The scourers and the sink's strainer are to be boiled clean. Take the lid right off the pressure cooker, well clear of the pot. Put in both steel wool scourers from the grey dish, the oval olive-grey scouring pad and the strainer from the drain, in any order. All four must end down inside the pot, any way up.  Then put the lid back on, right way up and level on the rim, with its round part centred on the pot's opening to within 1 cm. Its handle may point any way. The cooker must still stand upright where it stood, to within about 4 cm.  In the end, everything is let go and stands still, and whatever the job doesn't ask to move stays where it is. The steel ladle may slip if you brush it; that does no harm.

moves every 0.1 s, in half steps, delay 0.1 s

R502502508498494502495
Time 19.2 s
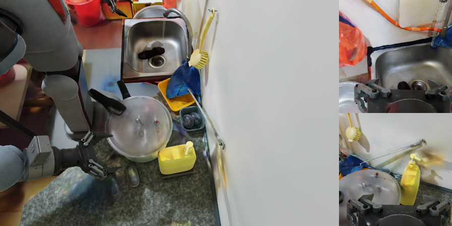C563 R463669301572561533542500409103e322637299 L450705501579559486480502402103e307671473

R504506516497488503495
R507512533492474508483e527436455
R509520549488464511485e548416438
R511528565483452516471
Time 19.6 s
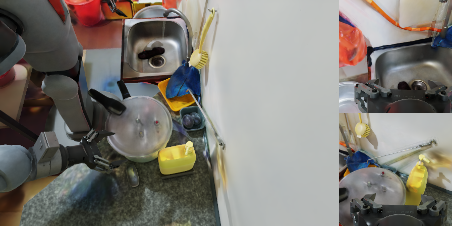C563 R464670307565565540554498416092e327630293 L450705501579559486480502402103e307671473

R511530569482446518479
R517526574483442516468
R518528572483444516478
R516526562483450516472e624464452
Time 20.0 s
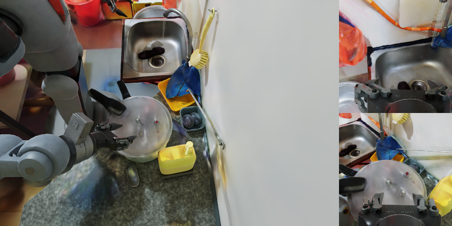C563 R466676322538577551582497443057e346619279 L450705501579559486480502402103e307671473

R515520556485456514482e615470464
R508516537490470508485
R505510523495482505493
R502504508498492502500
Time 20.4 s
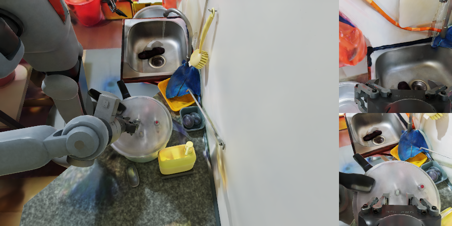C563 R468679332518584552595500467033e366615272 L450705501579559486480502402103e307671473

hold
hold
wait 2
R502514502
R504526507
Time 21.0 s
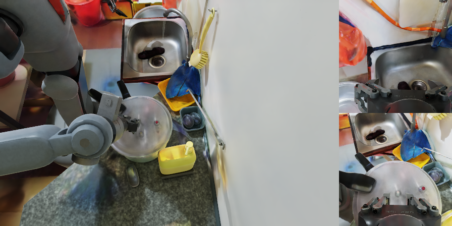C563 R469680333516584552595500470031e369614272 L450705501579559486480502402103e307671473

R503538514
R502540520
R500532518
R500522516
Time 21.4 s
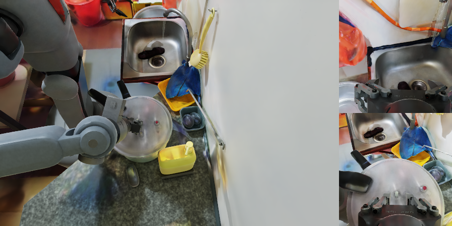C563 R470686335516584552595500469031e371614272 L450705501579559486480502402103e307671473

R500512510500500502469
R497506507500500502469
R498502502500500500480
R500502500500500500494
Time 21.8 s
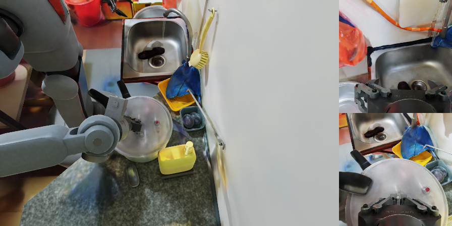C563 R470688336516584552595501470007e372614271 L450705501579559486480502402103e307671473

R500502502500500500494
R498502502500500500494
R498502500
R498500500
R498500500
R500502500
R500488500
R500474500
R493446497
R495422495
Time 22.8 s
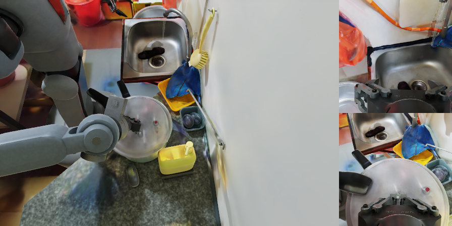C563 R469687336514585551595502469007e370614272 L450705501579559486480502402103e307671473

R466436475501506496494
R437460457501510496494
R404482439500512498494
R396484437500512498494
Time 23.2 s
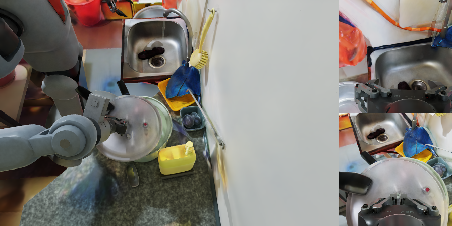C563 R459678329517585551594502465007e356614275 L450705501579559486480502402103e307671473

R389490433500514498494e360472568
R392492432502514498494e372462578
R398498420500516500494
R404504411500518500494
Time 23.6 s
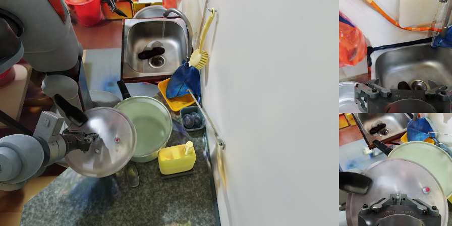C563 R436677315522584549590501456007e330611288 L450705501579559486480502402103e307671473

R426516391500520500494
R445526381502520500494e472476529
R481536371500520498494e507478496
R501542367500522500494
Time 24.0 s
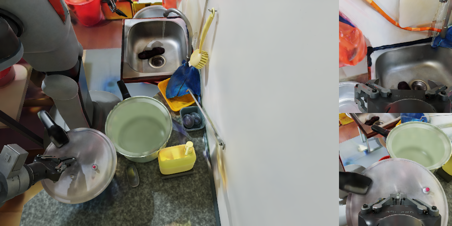C563 R423682294528584546584501446007e321608296 L450705501579559486480502402103e307671473

R533546372500520498494
R548548376500518498494
R560548382500516498494
R562548382500516498494
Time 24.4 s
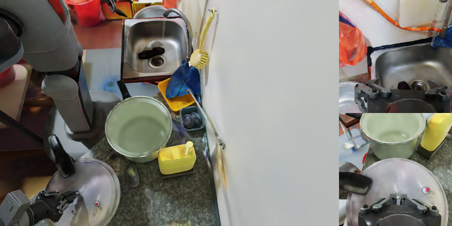C563 R428693270533585542577502436007e331610288 L450705501579559486480502402103e307671473

R564548383500518498494
R564548383500518498494
R553552400500514498494e595508458
R545556416500512498494e589504466
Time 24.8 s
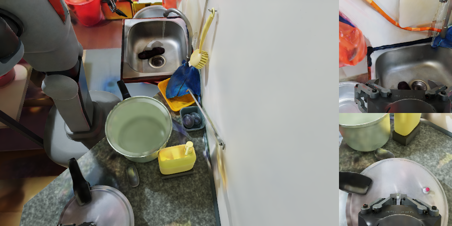C563 R440704249537585538570501429007e348614278 L450705501579559486480502402103e307671473

R523568446500508500494
R513574466
R505566485
R506556492
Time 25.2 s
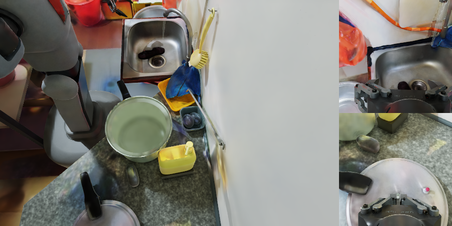C563 R444719240538585537567502426007e362615273 L450705501579559486480502402103e307671473

R507536494
R507522496
R509504496499502496524
R507498496500500498524
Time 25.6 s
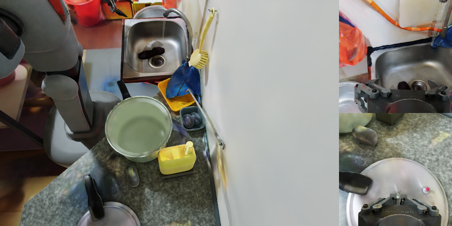C563 R445727240539585537567501426008e368616272 L450705501579559486480502402103e307671473

R504496499500500500520
R504496499500500500506
R504496499
hold
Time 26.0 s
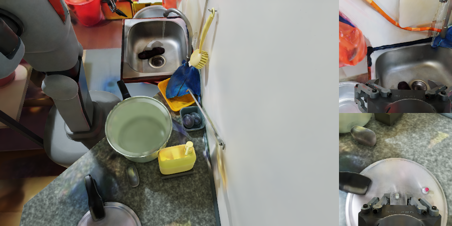C563 R445727240539585536567501426029e368616272 L450705501579559486480502402103e307671473

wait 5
R500486498
R497474497
R496458501
R495448507
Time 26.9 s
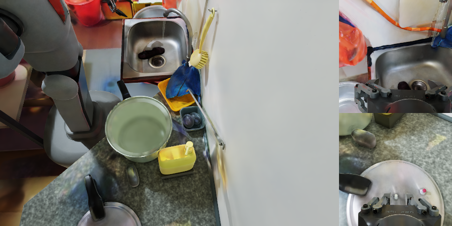C563 R445723239539585536567501426029e366616272 L450705501579559486480502402103e307671473

R508458525500486500505
R513476540498474500505
R530492571494458501513
R538496596490448502511
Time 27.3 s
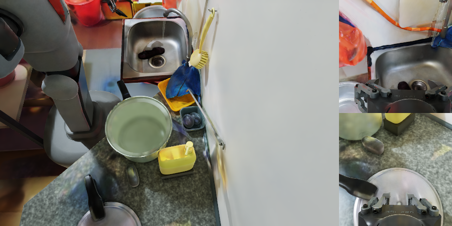C563 R446716244534585539576500434035e363615273 L450705501579559486480502402103e307671473

R549496616493442504518
R548496621493440504512
R545498619491440504518
R545498619493440504512
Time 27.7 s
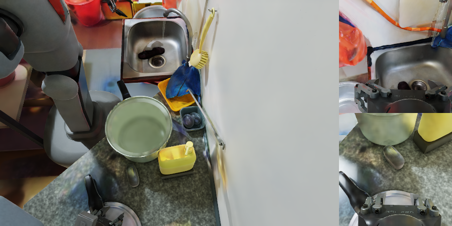C563 R454715265515589543595499469054e370614272 L450705501579559486480502402103e307671473

R540498606494446501515
R535498591494452501509
R522498561495468503508
R518498543496480501500
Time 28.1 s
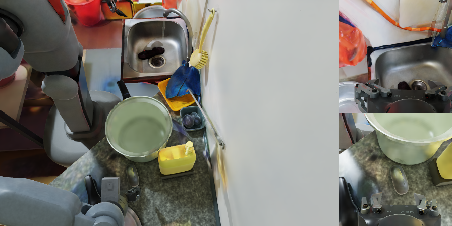C563 R462715284498591541600500504070e380614271 L450705501579559486480502402103e307671473

R504500516498492500500
R501500506
hold
hold
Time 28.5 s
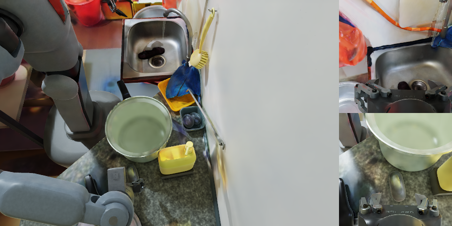C563 R463715287495592540600501510073e384614271 L450705501579559486480502402103e307671473

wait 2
R499512506500496500500
R499524513500492500500
R493554524500486502500
R491574533500484502500
R487576532498490502500
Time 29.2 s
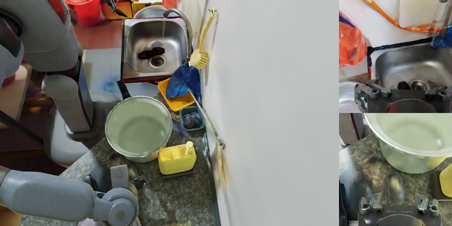C563 R464721291493591540599500517073e388614271 L450705501579559486480502402103e307671473

R487568525
R488548519
R489532515
R495516505500500500494
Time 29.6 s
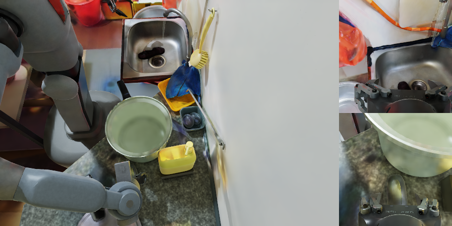C563 R462733296492592539598500519073e393614272 L450705501579559486480502402103e307671473

R494508501500500502494
R496504501500500500488
R496504499500500500488
R496504499500500500488
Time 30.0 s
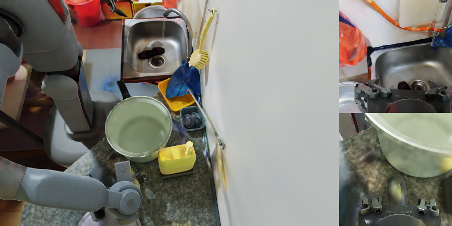C563 R462734296492592539598500519063e394615272 L450705501579559486480502402103e307671473

R496502499500500502488
R498502500500500500488
R500502500500500500488
R498502500500500500488
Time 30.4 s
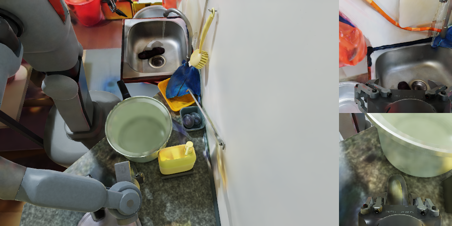C563 R462734296492592539598501520047e394615272 L450705501579559486480502402103e307671473

R500500500500500500488
R500500500500500500488
R500500500500500500488
R500500500500500500488
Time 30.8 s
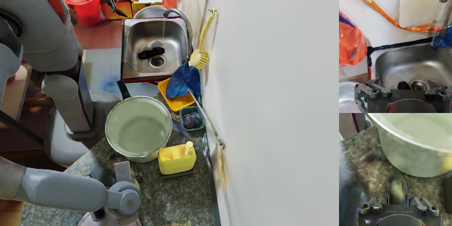C563 R462734296492592539598501520034e394615272 L450705501579559486480502402103e307671473

R500500500500500500488
R500500500500500500494
R500500500500500500494
R500500500500500500494
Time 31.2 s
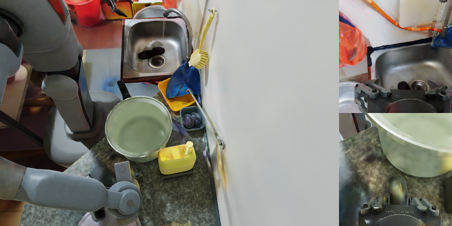C563 R462734296492592539598501520034e394615272 L450705501579559486480502402103e307671473

R500500500500500500504
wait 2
R498490490
R496480482
R500446471499504494500
R505416466497508488500
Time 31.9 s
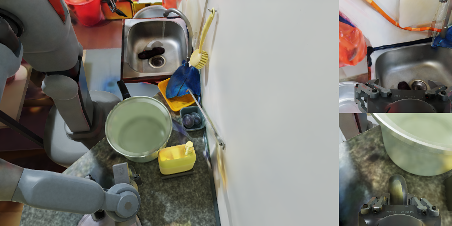C563 R460731294491592539598501519034e390614271 L450705501579559486480502402103e307671473

R509388467497514478500
R510372473498516474500
R513364483497518470500
R517364494497518468500
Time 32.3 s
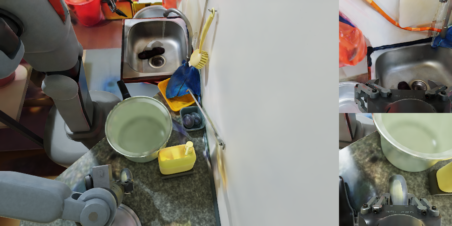C563 R461709286508593537599488509034e370615272 L450705501579559486480502402103e307671473

R517384531494512475500
R518406562490508484500
R520440606488500494500
R521466629488496501500
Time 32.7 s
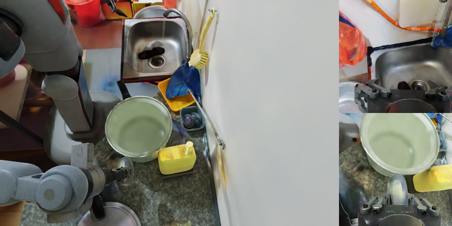C563 R464689293525592530597474499034e357617275 L450705501579559486480502402103e307671473

R520498643488494503500e550480485
R519518639488494503500e566478483
R510552627492492510500
R510572619497490513500
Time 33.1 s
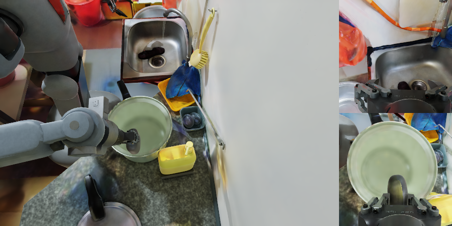C563 R469690319522595523597477503034e367615273 L450705501579559486480502402103e307671473

R505598595500492516500
R504608581500492516500
R502616565500494516500
R503616561500494516500
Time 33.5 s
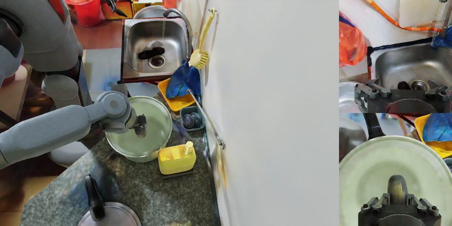C563 R471709338511597524599487509033e389614271 L450705501579559486480502402103e307671473

R501600543501496512500
R503582530500498508500
R502558516
R500542510e537492510
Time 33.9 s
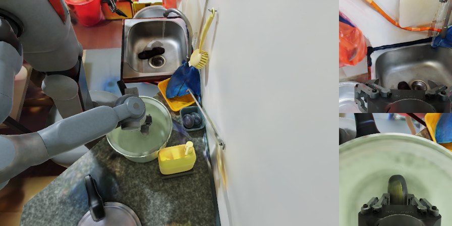C563 R471727347503597524599494511033e406617274 L450705501579559486480502402103e307671473

R500520502500500500517e522484505
R503504497500500500517
R506496499500500498513
R504498499
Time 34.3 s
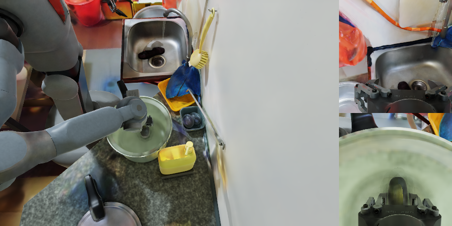C563 R471731348502597524599495511048e410615275 L450705501579559486480502402103e307671473

hold
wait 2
R504488499502504502500
R504476499504506501500
R513444493510514500500
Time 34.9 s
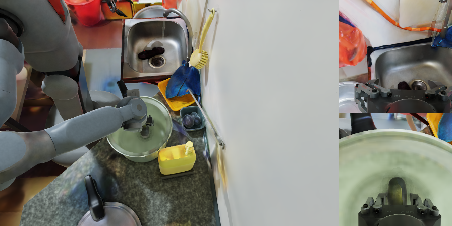C563 R471730348503597525599495510049e408615275 L450705501579559486480502402103e307671473

R515418493516518500500
R524392488521524501500
R526378488523528503500
R541372491527534502500
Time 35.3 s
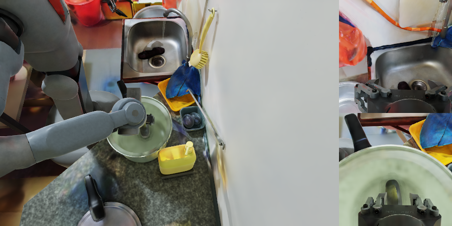C563 R474712346504593536600497495049e399614272 L450705501579559486480502402103e307671473

R552376493529538502500
R569404499515542505506
R584426508502546508506
R598462525494546510510
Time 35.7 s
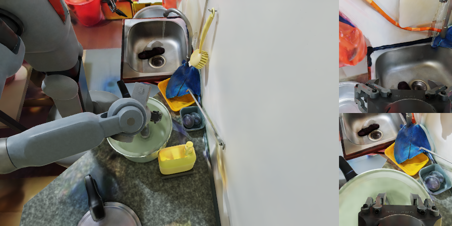C563 R485691346513588546594504466052e394612272 L450705501579559486480502402103e307671473

R607490529490548510507
R599520513485548514507e626336566
R600526488480550513500e618350576
R587558468476542512500e607404576
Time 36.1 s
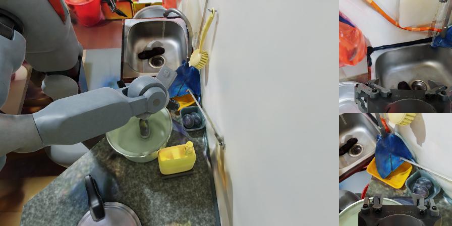C563 R501690355518590540581510442062e413597279 L450705501579559486480502402103e307671473

R567586481480530511500
R545596492486524511500
R538590494488522509500e584500563
R527564494491514506500e562488556
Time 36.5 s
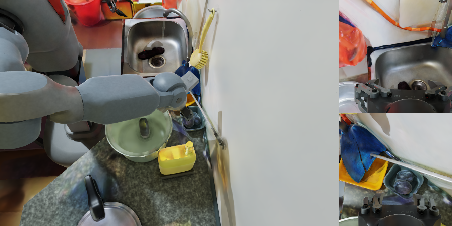C563 R514706352518595525565507424063e432588292 L450705501579559486480502402103e307671473

R517540492493508504500
R511518493498506502500
R504506499e508494510
Re504490507
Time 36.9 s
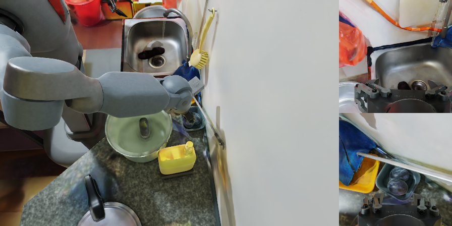C563 R516713351517596520560506421063e440587299 L450705501579559486480502402103e307671473

hold
hold
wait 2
R503512503
R503526505500504500500
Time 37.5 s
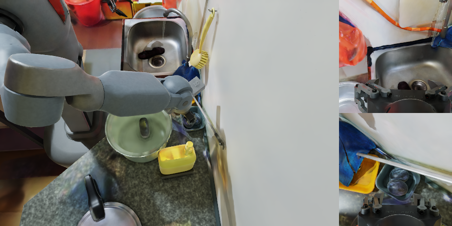C563 R517713351517596521560506421063e441586300 L450705501579559486480502402103e307671473

R507556511500508500500e537506537
R512576516500508500500e550514550
R510578506
R509572504
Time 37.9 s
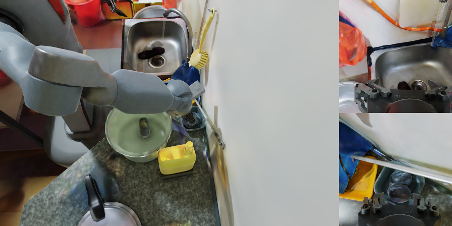C563 R519724355518596521557507418063e448588306 L450705501579559486480502402103e307671473

R509550504
R508532506e523508530
R506514501498500498494e515496523
R502506498498500498494
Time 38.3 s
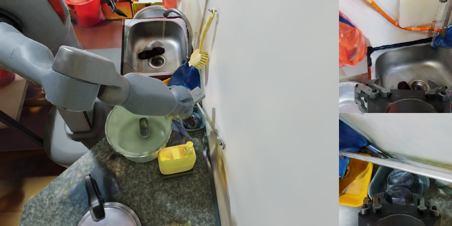C563 R520733356518596520556507418062e453593311 L450705501579559486480502402103e307671473

R501500496500500500488
R498500498500500500488
R499500496498500500488
R499500496498500500488
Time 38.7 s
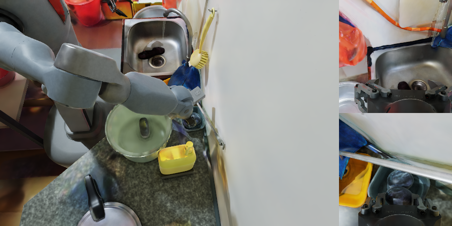C563 R521733356518596520557506418049e453593312 L450705501579559486480502402103e307671473

R498500498500500500488
R500500500500500500488
R500500500500500500494
R500500500500500500494
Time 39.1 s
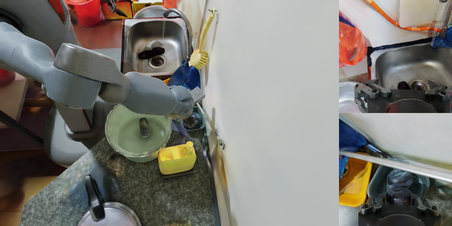C563 R520733356518596520556506418046e453593312 L450705501579559486480502402103e307671473

R500500500500500500494
R500500500500500500504
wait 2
R498488498
R493474497
R488440494
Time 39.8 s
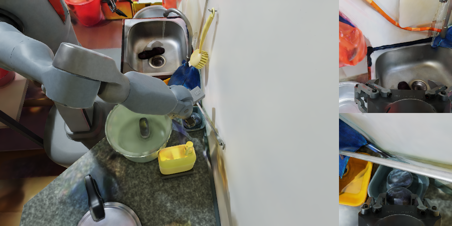C563 R520732355518596519556506418046e452591312 L450705501579559486480502402103e307671473

R482416492e465432489
R480388492506480501500e450418487
R472374492511460502500
R475370481513454501500
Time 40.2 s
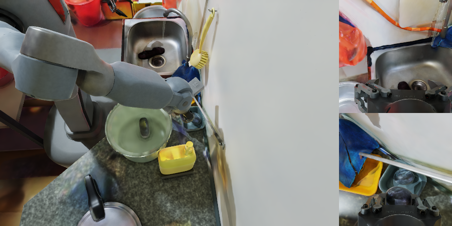C563 R516714354515596524565509424046e445579309 L450705501579559486480502402103e307671473

R471374482515450501500
R471402480512458499500
R469430478510468500500e465472489
R441456474503480505500e457474483
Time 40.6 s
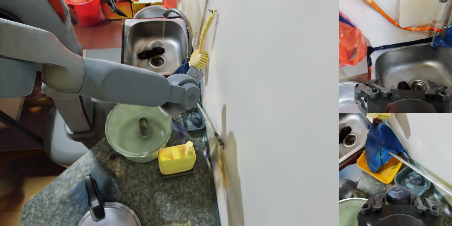C563 R509692351504593536585516450046e433570304 L450705501579559486480502402103e307671473

R427468465497492507500
R398498467498496509500
R381524465496494509500
R380560469493494514500
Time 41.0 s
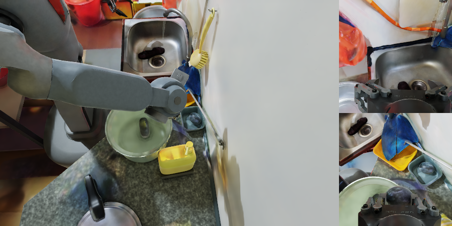C563 R493688343497594534588519456046e424566299 L450705501579559486480502402103e307671473

R394578477491496516500
R407600480490496521500
R416612484489496523500
R427616486488496521500
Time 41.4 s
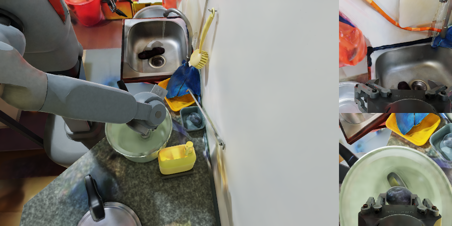C563 R473705338485595528586526457046e423569296 L450705501579559486480502402103e307671473

R434612488490496519500
R447596493493498514500
R463580500496498509500
R481554506
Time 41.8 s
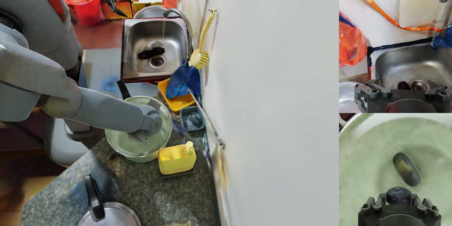C563 R461726335474594521584533457046e435578299 L450705501579559486480502402103e307671473

R489538507
R497518507500500498517
R499506504500500500517
R501500504500500500513
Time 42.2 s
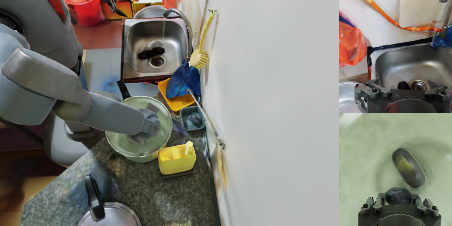C563 R458732336473594521584534457054e439583299 L450705501579559486480502402103e307671473

hold
hold
hold
hold
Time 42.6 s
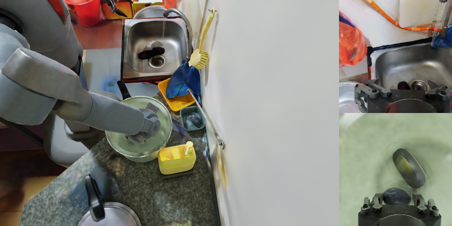C563 R458732336473594521584534457062e438583299 L450705501579559486480502402103e307671473

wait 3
R504486501501504496500
R511474504503506493500
R525444509505514485500
R538420514505520478500
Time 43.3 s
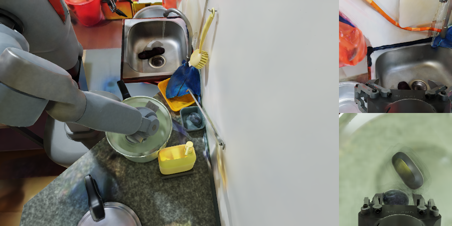C563 R461728337477595522583531454062e433580297 L450705501579559486480502402103e307671473

R550394522509524469500
R557382524511528465500
R566382530512532462500e387458472
R575386534512532460500e407464488
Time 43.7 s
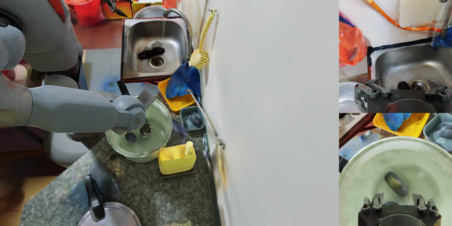C563 R473708340504595529578516439062e414572289 L450705501579559486480502402103e307671473

R588410538509526469500
R600432545508520480500
R616478544504520483500e566504522
R624516540502524483500e598512533
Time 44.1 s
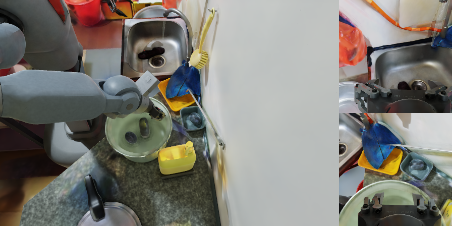C563 R492691349529590532567505426062e408569289 L450705501579559486480502402103e307671473

R602568533495528495500
R590594527488530503500
R569600524489526505500
R559594517490522502500
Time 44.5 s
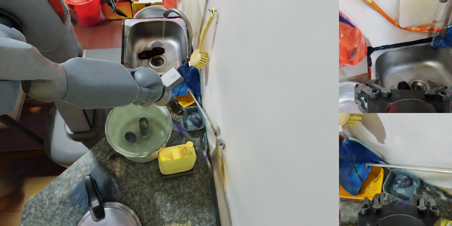C563 R513703355538590521551499414062e431573299 L450705501579559486480502402103e307671473

R539568508492514502500
R526542506496508501500e537534520
R516516500e513520501
R506506499
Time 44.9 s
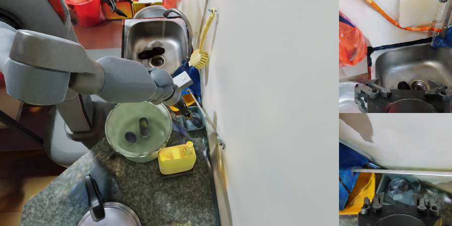C563 R520715357539591514542496410062e444580307 L450705501579559486480502402103e307671473

hold
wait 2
R506512501
R511524502
R522550505
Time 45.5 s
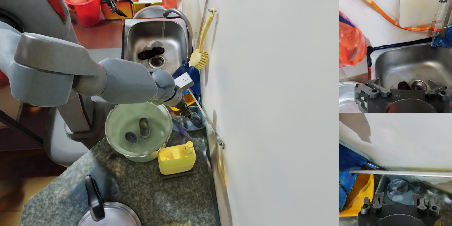C563 R521717357539591513542496409062e445582307 L450705501579559486480502402103e307671473

R533568509
R533572509
R530564508
R524544505
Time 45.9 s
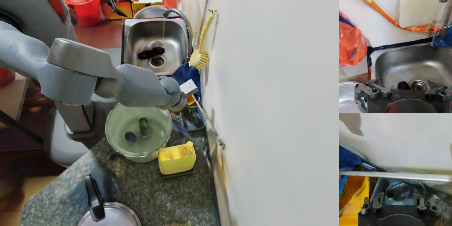C563 R527730359539591514542496409062e452590312 L450705501579559486480502402103e307671473

R515530503
R511512504500500498494e504518499
R503504503500500500494e499510494
R500500500500500500488
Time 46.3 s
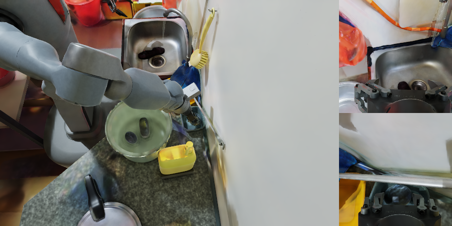C563 R529735360539591513542495409059e456595315 L450705501579559486480502402103e307671473

R500500500500500500488
R500500500500500500488
R500500500500500500488
R500500500500500500488
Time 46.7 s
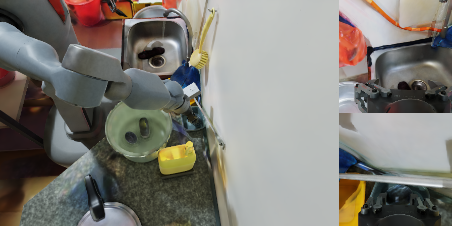C563 R529735360539591513542495409046e455596314 L450705501579559486480502402103e307671473

R500500500500500500488
R500500500500500500494
R500500500500500500494
R500500500500500500494
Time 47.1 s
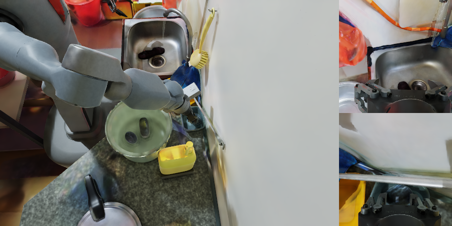C563 R529735360539591513542495409046e455595314 L450705501579559486480502402103e307671473

R500500500500500500504
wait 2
R495488497
R491478496
R479448488
R467426483
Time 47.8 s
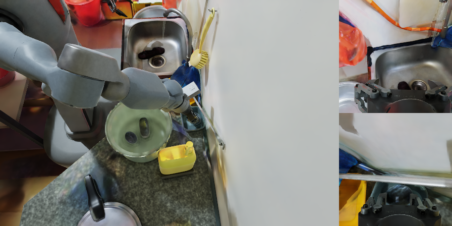C563 R528732359539591513542495409046e453592312 L450705501579559486480502402103e307671473

R458398477495484497500
R450386476491470496500
R447382475489464496500e405428443
R449380475489460496500e399432451
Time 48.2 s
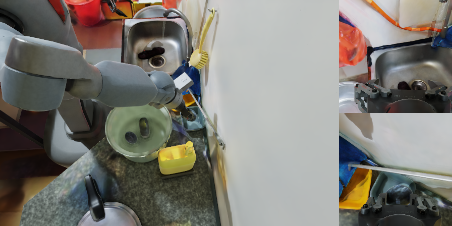C563 R520712353539591514554490416046e440579303 L450705501579559486480502402103e307671473

R442386470488456494500
R437392467486454493500
R423422466485458495500
R420444465485462497500e410438502
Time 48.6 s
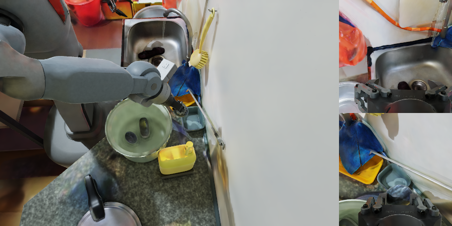C563 R508690347537591517577480439046e419567295 L450705501579559486480502402103e307671473

R399486461482462500500e422444509
R389512453475462499500
R387558462476462501500
R404582466476462501500
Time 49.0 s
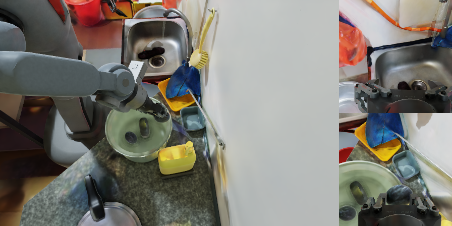C563 R490688338535593513590470467046e405559295 L450705501579559486480502402103e307671473

R435610474480472500500
R461626482484482500500e568568473
R479632488487486499500e581592468
R494626493489486498500
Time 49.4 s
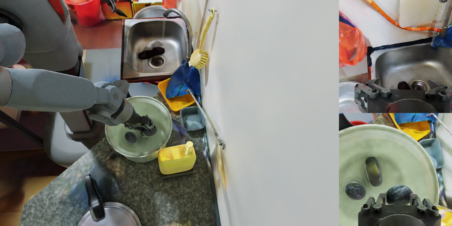C563 R479713332536593505593465491046e415568293 L450705501579559486480502402103e307671473

R505604493489490498500
R507586494492494500500
R512558497
R511540495
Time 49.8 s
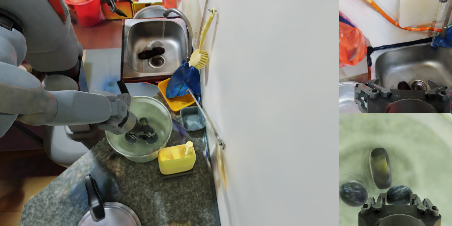C563 R480729332536593503593464497046e427580291 L450705501579559486480502402103e307671473

R510518498500500500517
R504506499500500500517
R502498500500500500513
Re506494507
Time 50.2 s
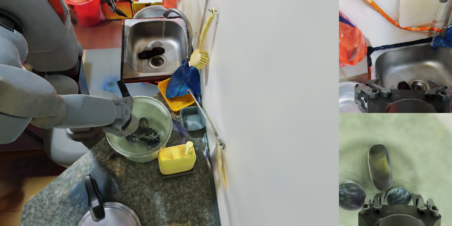C563 R482733331536593502593464498060e430584292 L450705501579559486480502402103e307671473

Re506494507
hold
hold
hold
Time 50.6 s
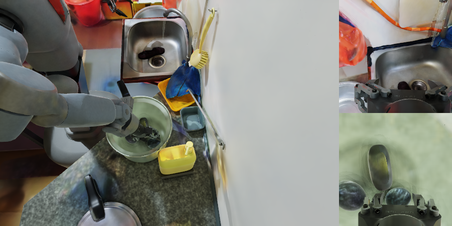C563 R482733331536593502593464498062e429582292 L450705501579559486480502402103e307671473

R496488501505502503500
R492474502510502506500
R484440504523506509500
R479414505532508515500
R479386505539510518500
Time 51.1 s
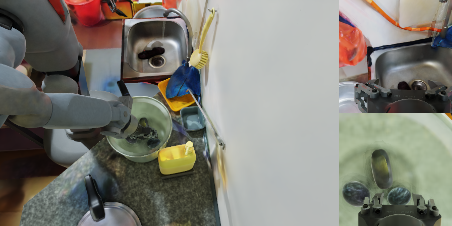C563 R478725333530595513595471491062e421577290 L450705501579559486480502402103e307671473

R480370500543510519500e378446484
R481374508546512521500e396468486
R486384520548514520500
R493414532534510513500
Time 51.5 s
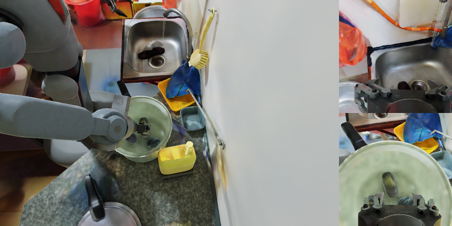C563 R472701336516590542597493478062e401568287 L450705501579559486480502402103e307671473

R499442539520506506500
R497462579509500504500
R500470611
R502488635504494499500
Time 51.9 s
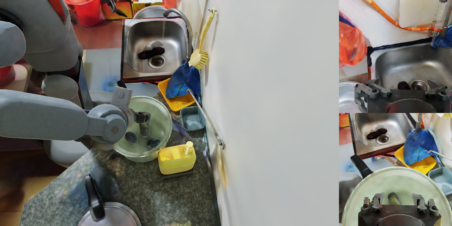C563 R472689348514584552596501473062e398566287 L450705501579559486480502402103e307671473

R501506639504494499500
R500522637
R498530638502496502500e598538515
R497544634502494502500e613538530
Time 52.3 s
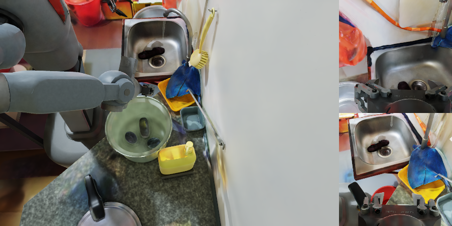C563 R474690374514583554597500475062e411570290 L450705501579559486480502402103e307671473

R497552634504494501500
R498560628
R499562623
R502566620502496502500
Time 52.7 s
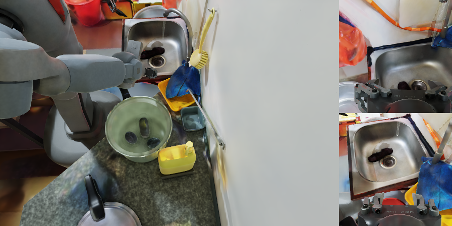C563 R475701400513582555597500477062e435577300 L450705501579559486480502402103e307671473

R502568620e605566585
R503574616502498502500e593578586
R503578616
R504584610504498499500
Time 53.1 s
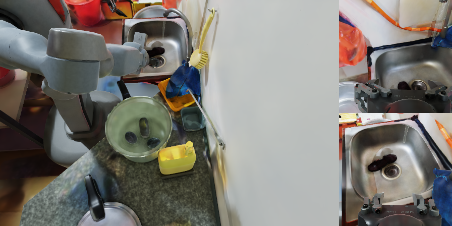C563 R476715424512582557598501478062e455589319 L450705501579559486480502402103e307671473

R504586608
R506594599502498500500
R508596599
R513604587502500500494e519622567
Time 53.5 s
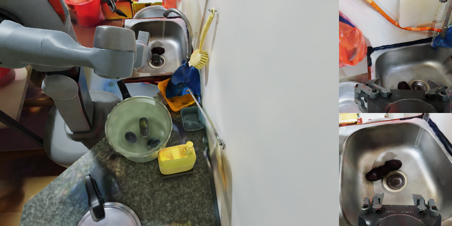C563 R476732445511581558598501480062e467606338 L450705501579559486480502402103e307671473

R514608583504500499494e507630560
R515604566502502502488
R513594559502500502488
R517562539502500500488
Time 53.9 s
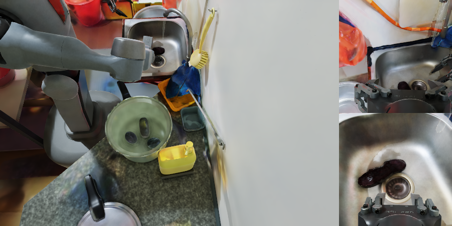C563 R477753460510580560598502481052e469627351 L450705501579559486480502402103e307671473

R511542522500500498488
R506518509500500498488e495524503
R499508504500500500490e497516495
R500502502502502502494
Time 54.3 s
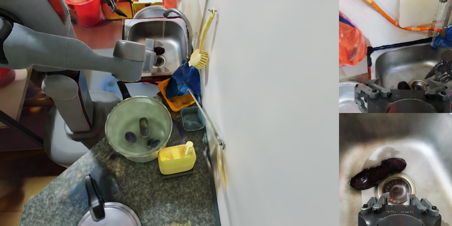C563 R479760464511580560598501482036e467635357 L450705501579559486480502402103e307671473

hold
hold
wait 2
R500512508
R497526515
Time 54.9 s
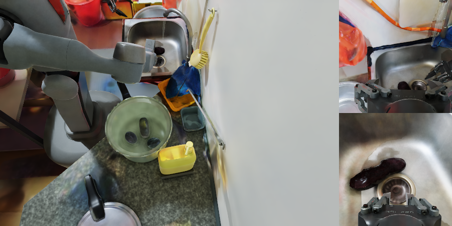C563 R479761465511579560598501481032e467637357 L450705501579559486480502402103e307671473

R498546527
R502558536
R506550527
R510534516
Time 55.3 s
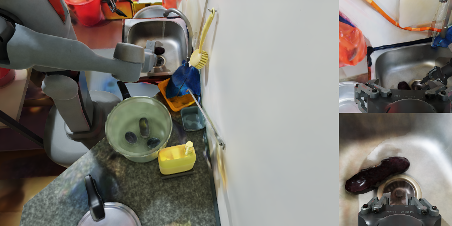C563 R479769471510579561598502481032e465643362 L450705501579559486480502402103e307671473

R509516504498500498468
R502506502498500498468
R500502498500500500479
R500502498500500500485
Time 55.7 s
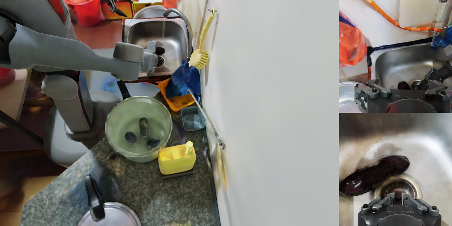C563 R480772473511579560598501481015e464646365 L450705501579559486480502402103e307671473

R500502498500500500485
R500502498500500500485
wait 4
R499488496
R499476494
R498442484
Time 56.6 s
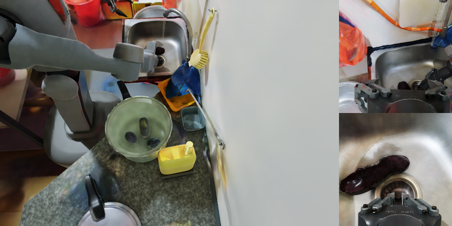C563 R480771472511579560598501481015e464644364 L450705501579559486480502402103e307671473

R494414475
R490392455
R479384441
R481382435
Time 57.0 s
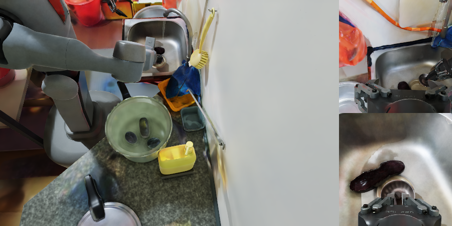C563 R480755463511579560598501480015e467632353 L450705501579559486480502402103e307671473

R486380436e494416399
R500380434e483420397
R506380433500500500490
R516380435
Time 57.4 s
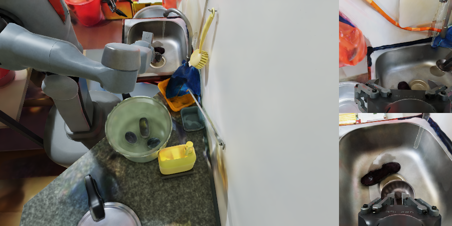C563 R479733448511580559598501480015e466615334 L450705501579559486480502402103e307671473

R522380436500500500490
R530386432
R531390429498500500490
R524400417e434444414
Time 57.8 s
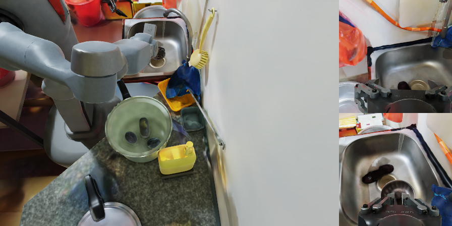C563 R484710433511580558598501480015e457598317 L450705501579559486480502402103e307671473

R521402409498502498490e423452411
R506416398
R499424394500502498490
R485446380
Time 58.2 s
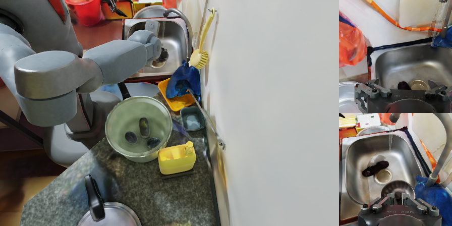C563 R488693413511582557598501479015e441589300 L450705501579559486480502402103e307671473

R477456380498502500490
R469468378e381506424
R467470380498502500490e376522430
R469474378
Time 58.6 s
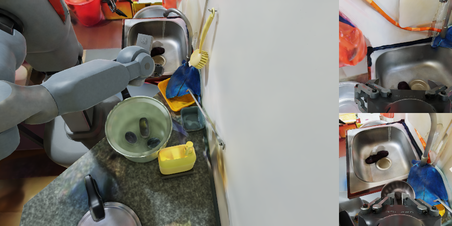C563 R483686387511583555597501478015e418591283 L450705501579559486480502402103e307671473

R469476380500504500490
R471482379
R471484379
R477494380502504498490
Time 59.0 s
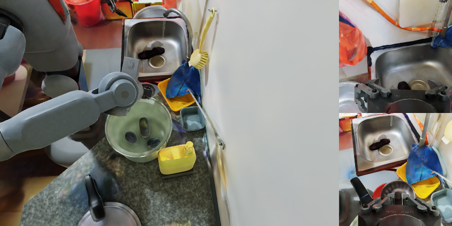C563 R475683361511584553597502477015e392609272 L450705501579559486480502402103e307671473

R482504381500506498490
R485534395488502501490
R485564405476498503490
R483596432463492508490e516438490
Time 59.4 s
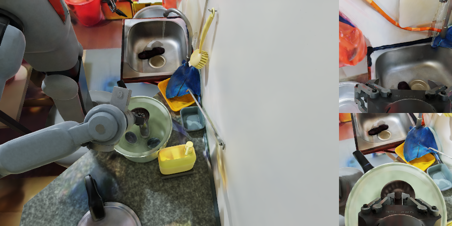C563 R471689337511588547597500476015e378631273 L450705501579559486480502402103e307671473

R489616451453490511490e556400485
R488624466451486511490
R486624472455488510490
R487604480467490509490
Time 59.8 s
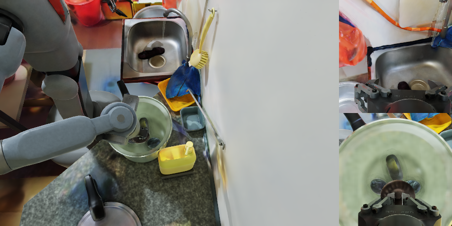C563 R470712327505598518598499482015e389614272 L450705501579559486480502402103e307671473

R485586487477492509490
R492562494489496505490e562482519
R498540500e533498509
R502518502500500498517
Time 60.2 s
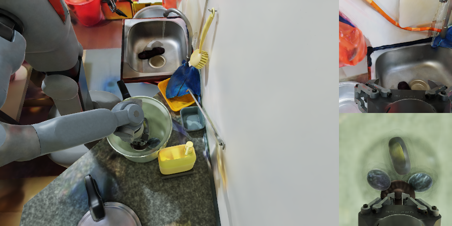C563 R468728325499600504599501486015e407602276 L450705501579559486480502402103e307671473

R504502501500500498517
R503496503502500500515
R503496503502500500505
R504498501e505492503
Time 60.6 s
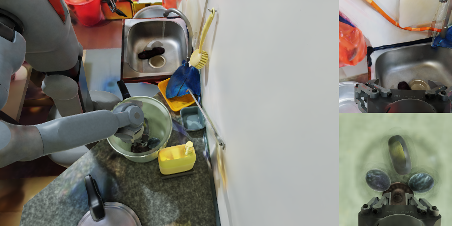C563 R468729325500600505599501486031e409602276 L450705501579559486480502402103e307671473

R504498501e507492503
hold
hold
hold
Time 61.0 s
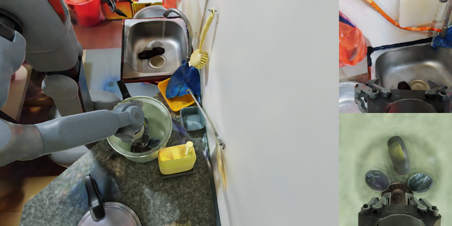C563 R468729325500600505599501486031e409601276 L450705501579559486480502402103e307671473

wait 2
R501490506504504499500
R505480511509506496500
R508456527523512491500
R510436537533516484500
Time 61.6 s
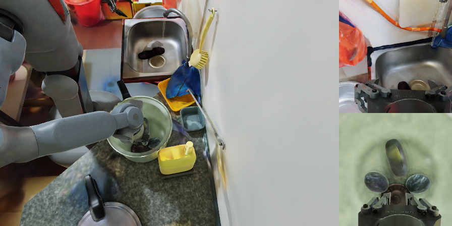C563 R469726327502599510598499482031e402605275 L450705501579559486480502402103e307671473

R512418534541520481500
R509408529545522480500
R509410504534524480500
R501420477523524483500
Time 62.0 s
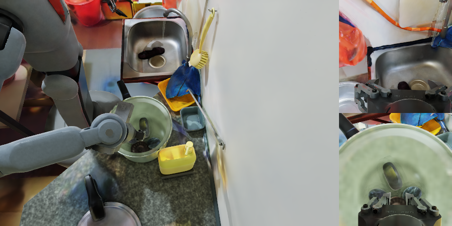C563 R470710331517592535594495468031e373630273 L450705501579559486480502402103e307671473

R483422444515528486500
R474418420511532487500
R469432396510534488500e401516543
R466450385508532488500e406494539
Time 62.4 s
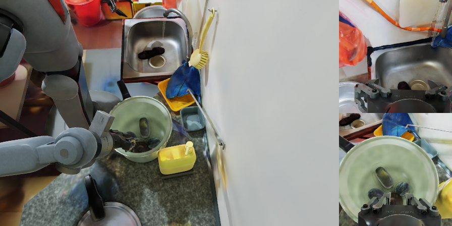C563 R467694319534585540585490448031e353644282 L450705501579559486480502402103e307671473

R459486372505526495500
R459506372506518501500
R461528371505514505500e475460499
R463540371503512505500e487444489
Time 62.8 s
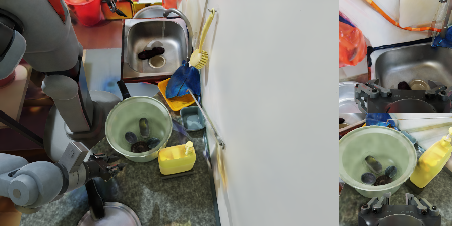C563 R459691296543582538576490436031e341643287 L450705501579559486480502402103e307671473

R459556372502510508500
R461558373504510507500
R461562380504510507500e522464479
R463560379504510507500e531458473
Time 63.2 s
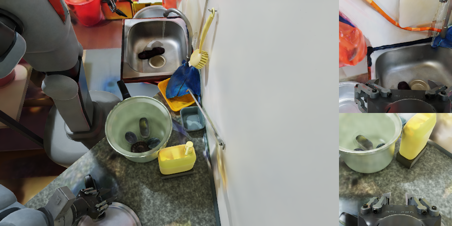C563 R452701271542583537573494432031e341636284 L450705501579559486480502402103e307671473

R458564376502510510500
R458562376504510507500
R463554389503510505500
R467548401501510506500e561472472
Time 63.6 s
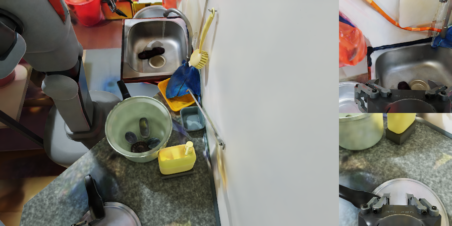C563 R445713248540584537570498428031e349631279 L450705501579559486480502402103e307671473

R477532433501506504500e552466476
R479524451499504506500
R487514476
R496504491
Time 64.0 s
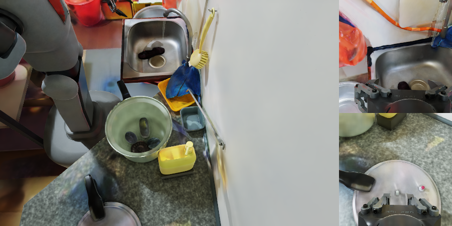C563 R441719236539584537567501426031e358627275 L450705501579559486480502402103e307671473

hold
hold
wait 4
R506512507
R511522512
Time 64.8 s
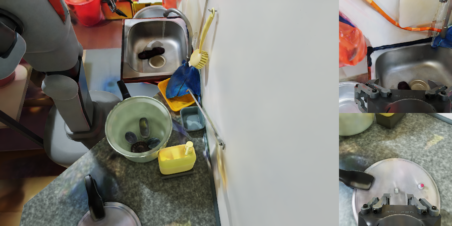C563 R441719236539584537567501426031e359627275 L450705501579559486480502402103e307671473

R514532517
R517536521
R514530517e513488495
R511520512e515486495
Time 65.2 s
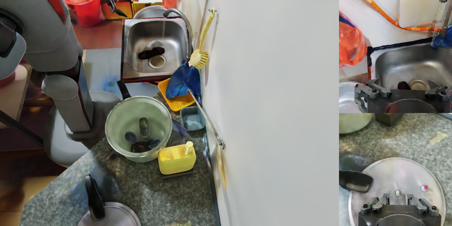C563 R444725239540584537567501426031e360628275 L450705501579559486480502402103e307671473

R501512506500500500468
R498506502500500500468
R500502500500500500479
R500500500500500500494
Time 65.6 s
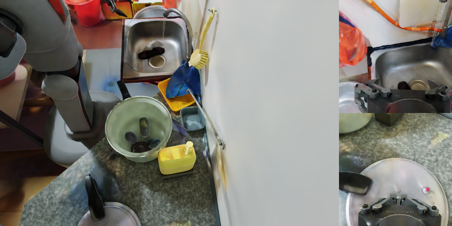C563 R445727240540584537567501426007e361626274 L450705501579559486480502402103e307671473

R500500500500500500494
R500500500500500500494
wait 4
R500486500
R500472500
R502438510
R504412520
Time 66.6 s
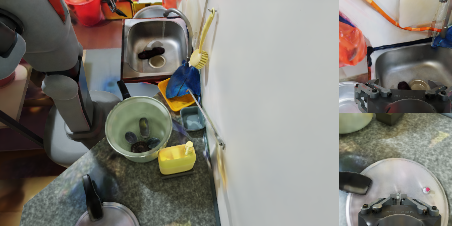C563 R443724240538585537567502425007e358625275 L450705501579559486480502402103e307671473

R494400555499496496494
R482400586499492496494e415462531
R473404609502488498494e412454538
R474408612502488498494
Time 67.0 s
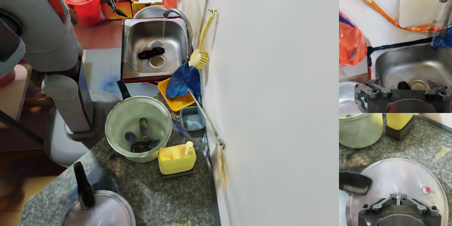C563 R439706251538585537568502426007e344621280 L450705501579559486480502402103e307671473

R472410613500490498494
R472410611500490498494e429452549
R477410616500490498494e439446547
R477416616500490498494
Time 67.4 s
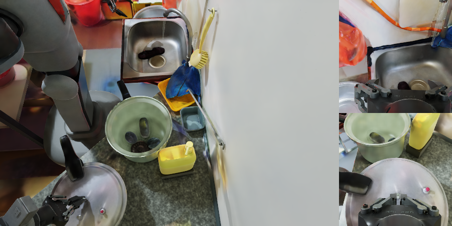C563 R432689272536585539571502430007e329613289 L450705501579559486480502402103e307671473

R490424621500490498494
R504430626500488498494
R529444631500478498494
R546460631500472498494
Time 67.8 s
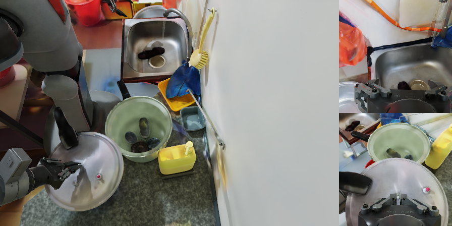C563 R431676295534585541576502435007e323609295 L450705501579559486480502402103e307671473

R571482624500468498494
R585496612500468498494
R595508602502470498494
R598512597502472498494
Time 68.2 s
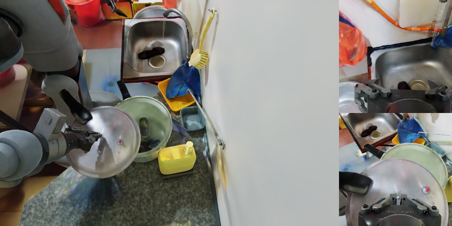C563 R446673318525585547588501452007e336609285 L450705501579559486480502402103e307671473

R589516585500476500494
R582516572500478500494
R566520547500484500494
R553526527502492500494
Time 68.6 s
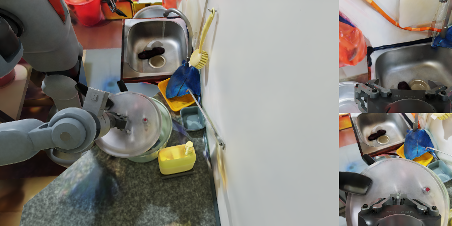C563 R462677335516585551595501468007e361611274 L450705501579559486480502402103e307671473

R537526508
R527524500
R514512499e512512497
R508500500e504512499
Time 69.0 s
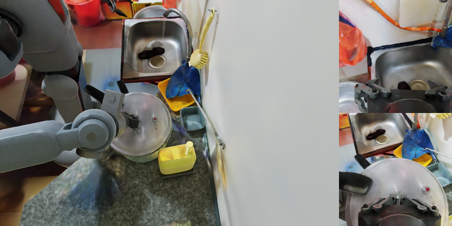C563 R469683337515584551595502470007e371612272 L450705501579559486480502402103e307671473

R505490503
R504492501
R502496502
R502494502
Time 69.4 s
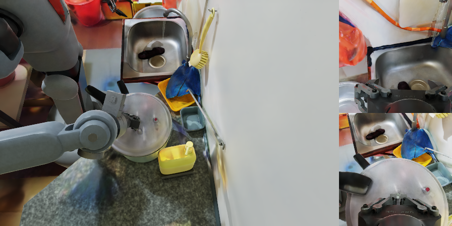C563 R469683337515584552595502469007e371613272 L450705501579559486480502402103e307671473

R502496502
R502496502
hold
R502506500
R502516500
R502526498
R500530498
R500526498
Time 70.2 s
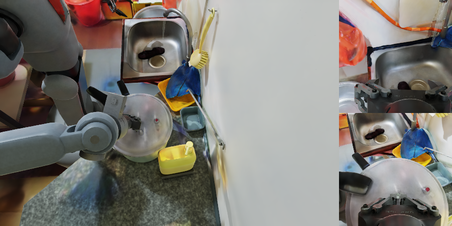C563 R470685336516584552595501470007e372613272 L450705501579559486480502402103e307671473

R498520498
R498510500498500500524
R498506500498500500524
R498504500500500500520
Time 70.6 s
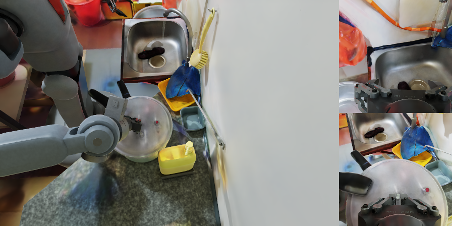C563 R470688336516584552595501470017e372613271 L450705501579559486480502402103e307671473

R498506498500500500506
R497508497
R497508497
R497506497
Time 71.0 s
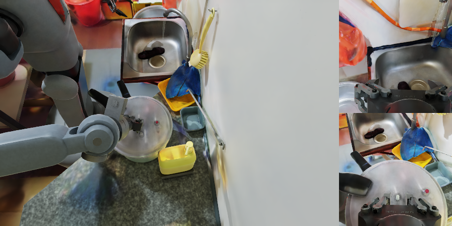C563 R470688337516584552595500470030e372613271 L450705501579559486480502402103e307671473

R498504498
R498504498
hold
hold
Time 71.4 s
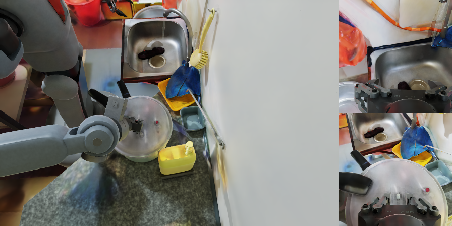C563 R470688336516584552595501470030e372613272 L450705501579559486480502402103e307671473

R499486496
R498472492
R495436479500500500508
R492410465500502500508
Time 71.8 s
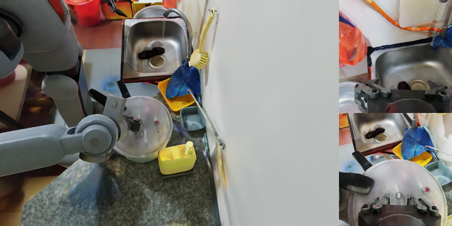C563 R469685335515584552595502470031e371613272 L450705501579559486480502402103e307671473

R495398452499502496522
R493400450500500498518
R496426462500502498518
R501452475500502498509
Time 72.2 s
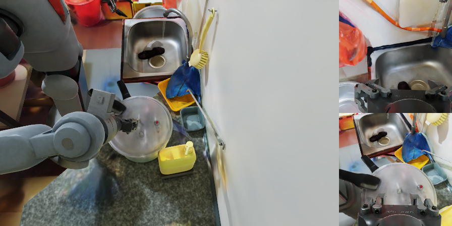C563 R466667327515584552595502470053e367614272 L450705501579559486480502402103e307671473

R499480488500500500505
R503490495e498492500
Re496492501
hold
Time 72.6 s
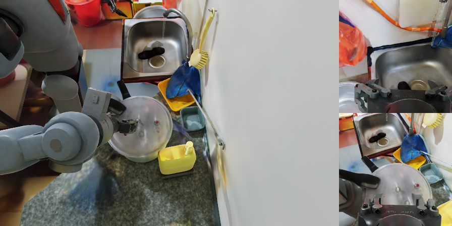C563 R466662325515584551595501470059e366614272 L450705501579559486480502402103e307671473

hold
hold
hold
hold
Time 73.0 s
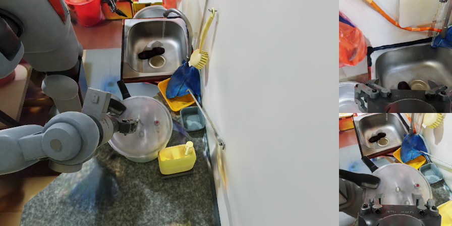C563 R466662325515584551595501470059e366613272 L450705501579559486480502402103e307671473

hold
hold
hold
hold
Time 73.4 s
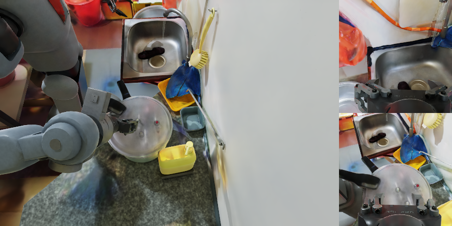C563 R466662325515584551595501470059e366613272 L450705501579559486480502402103e307671473

hold
hold
hold
hold
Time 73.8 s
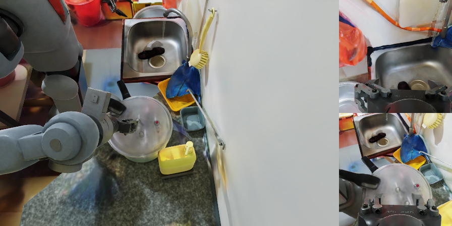C563 R466662325515584551595501470059e366613272 L450705501579559486480502402103e307671473

done
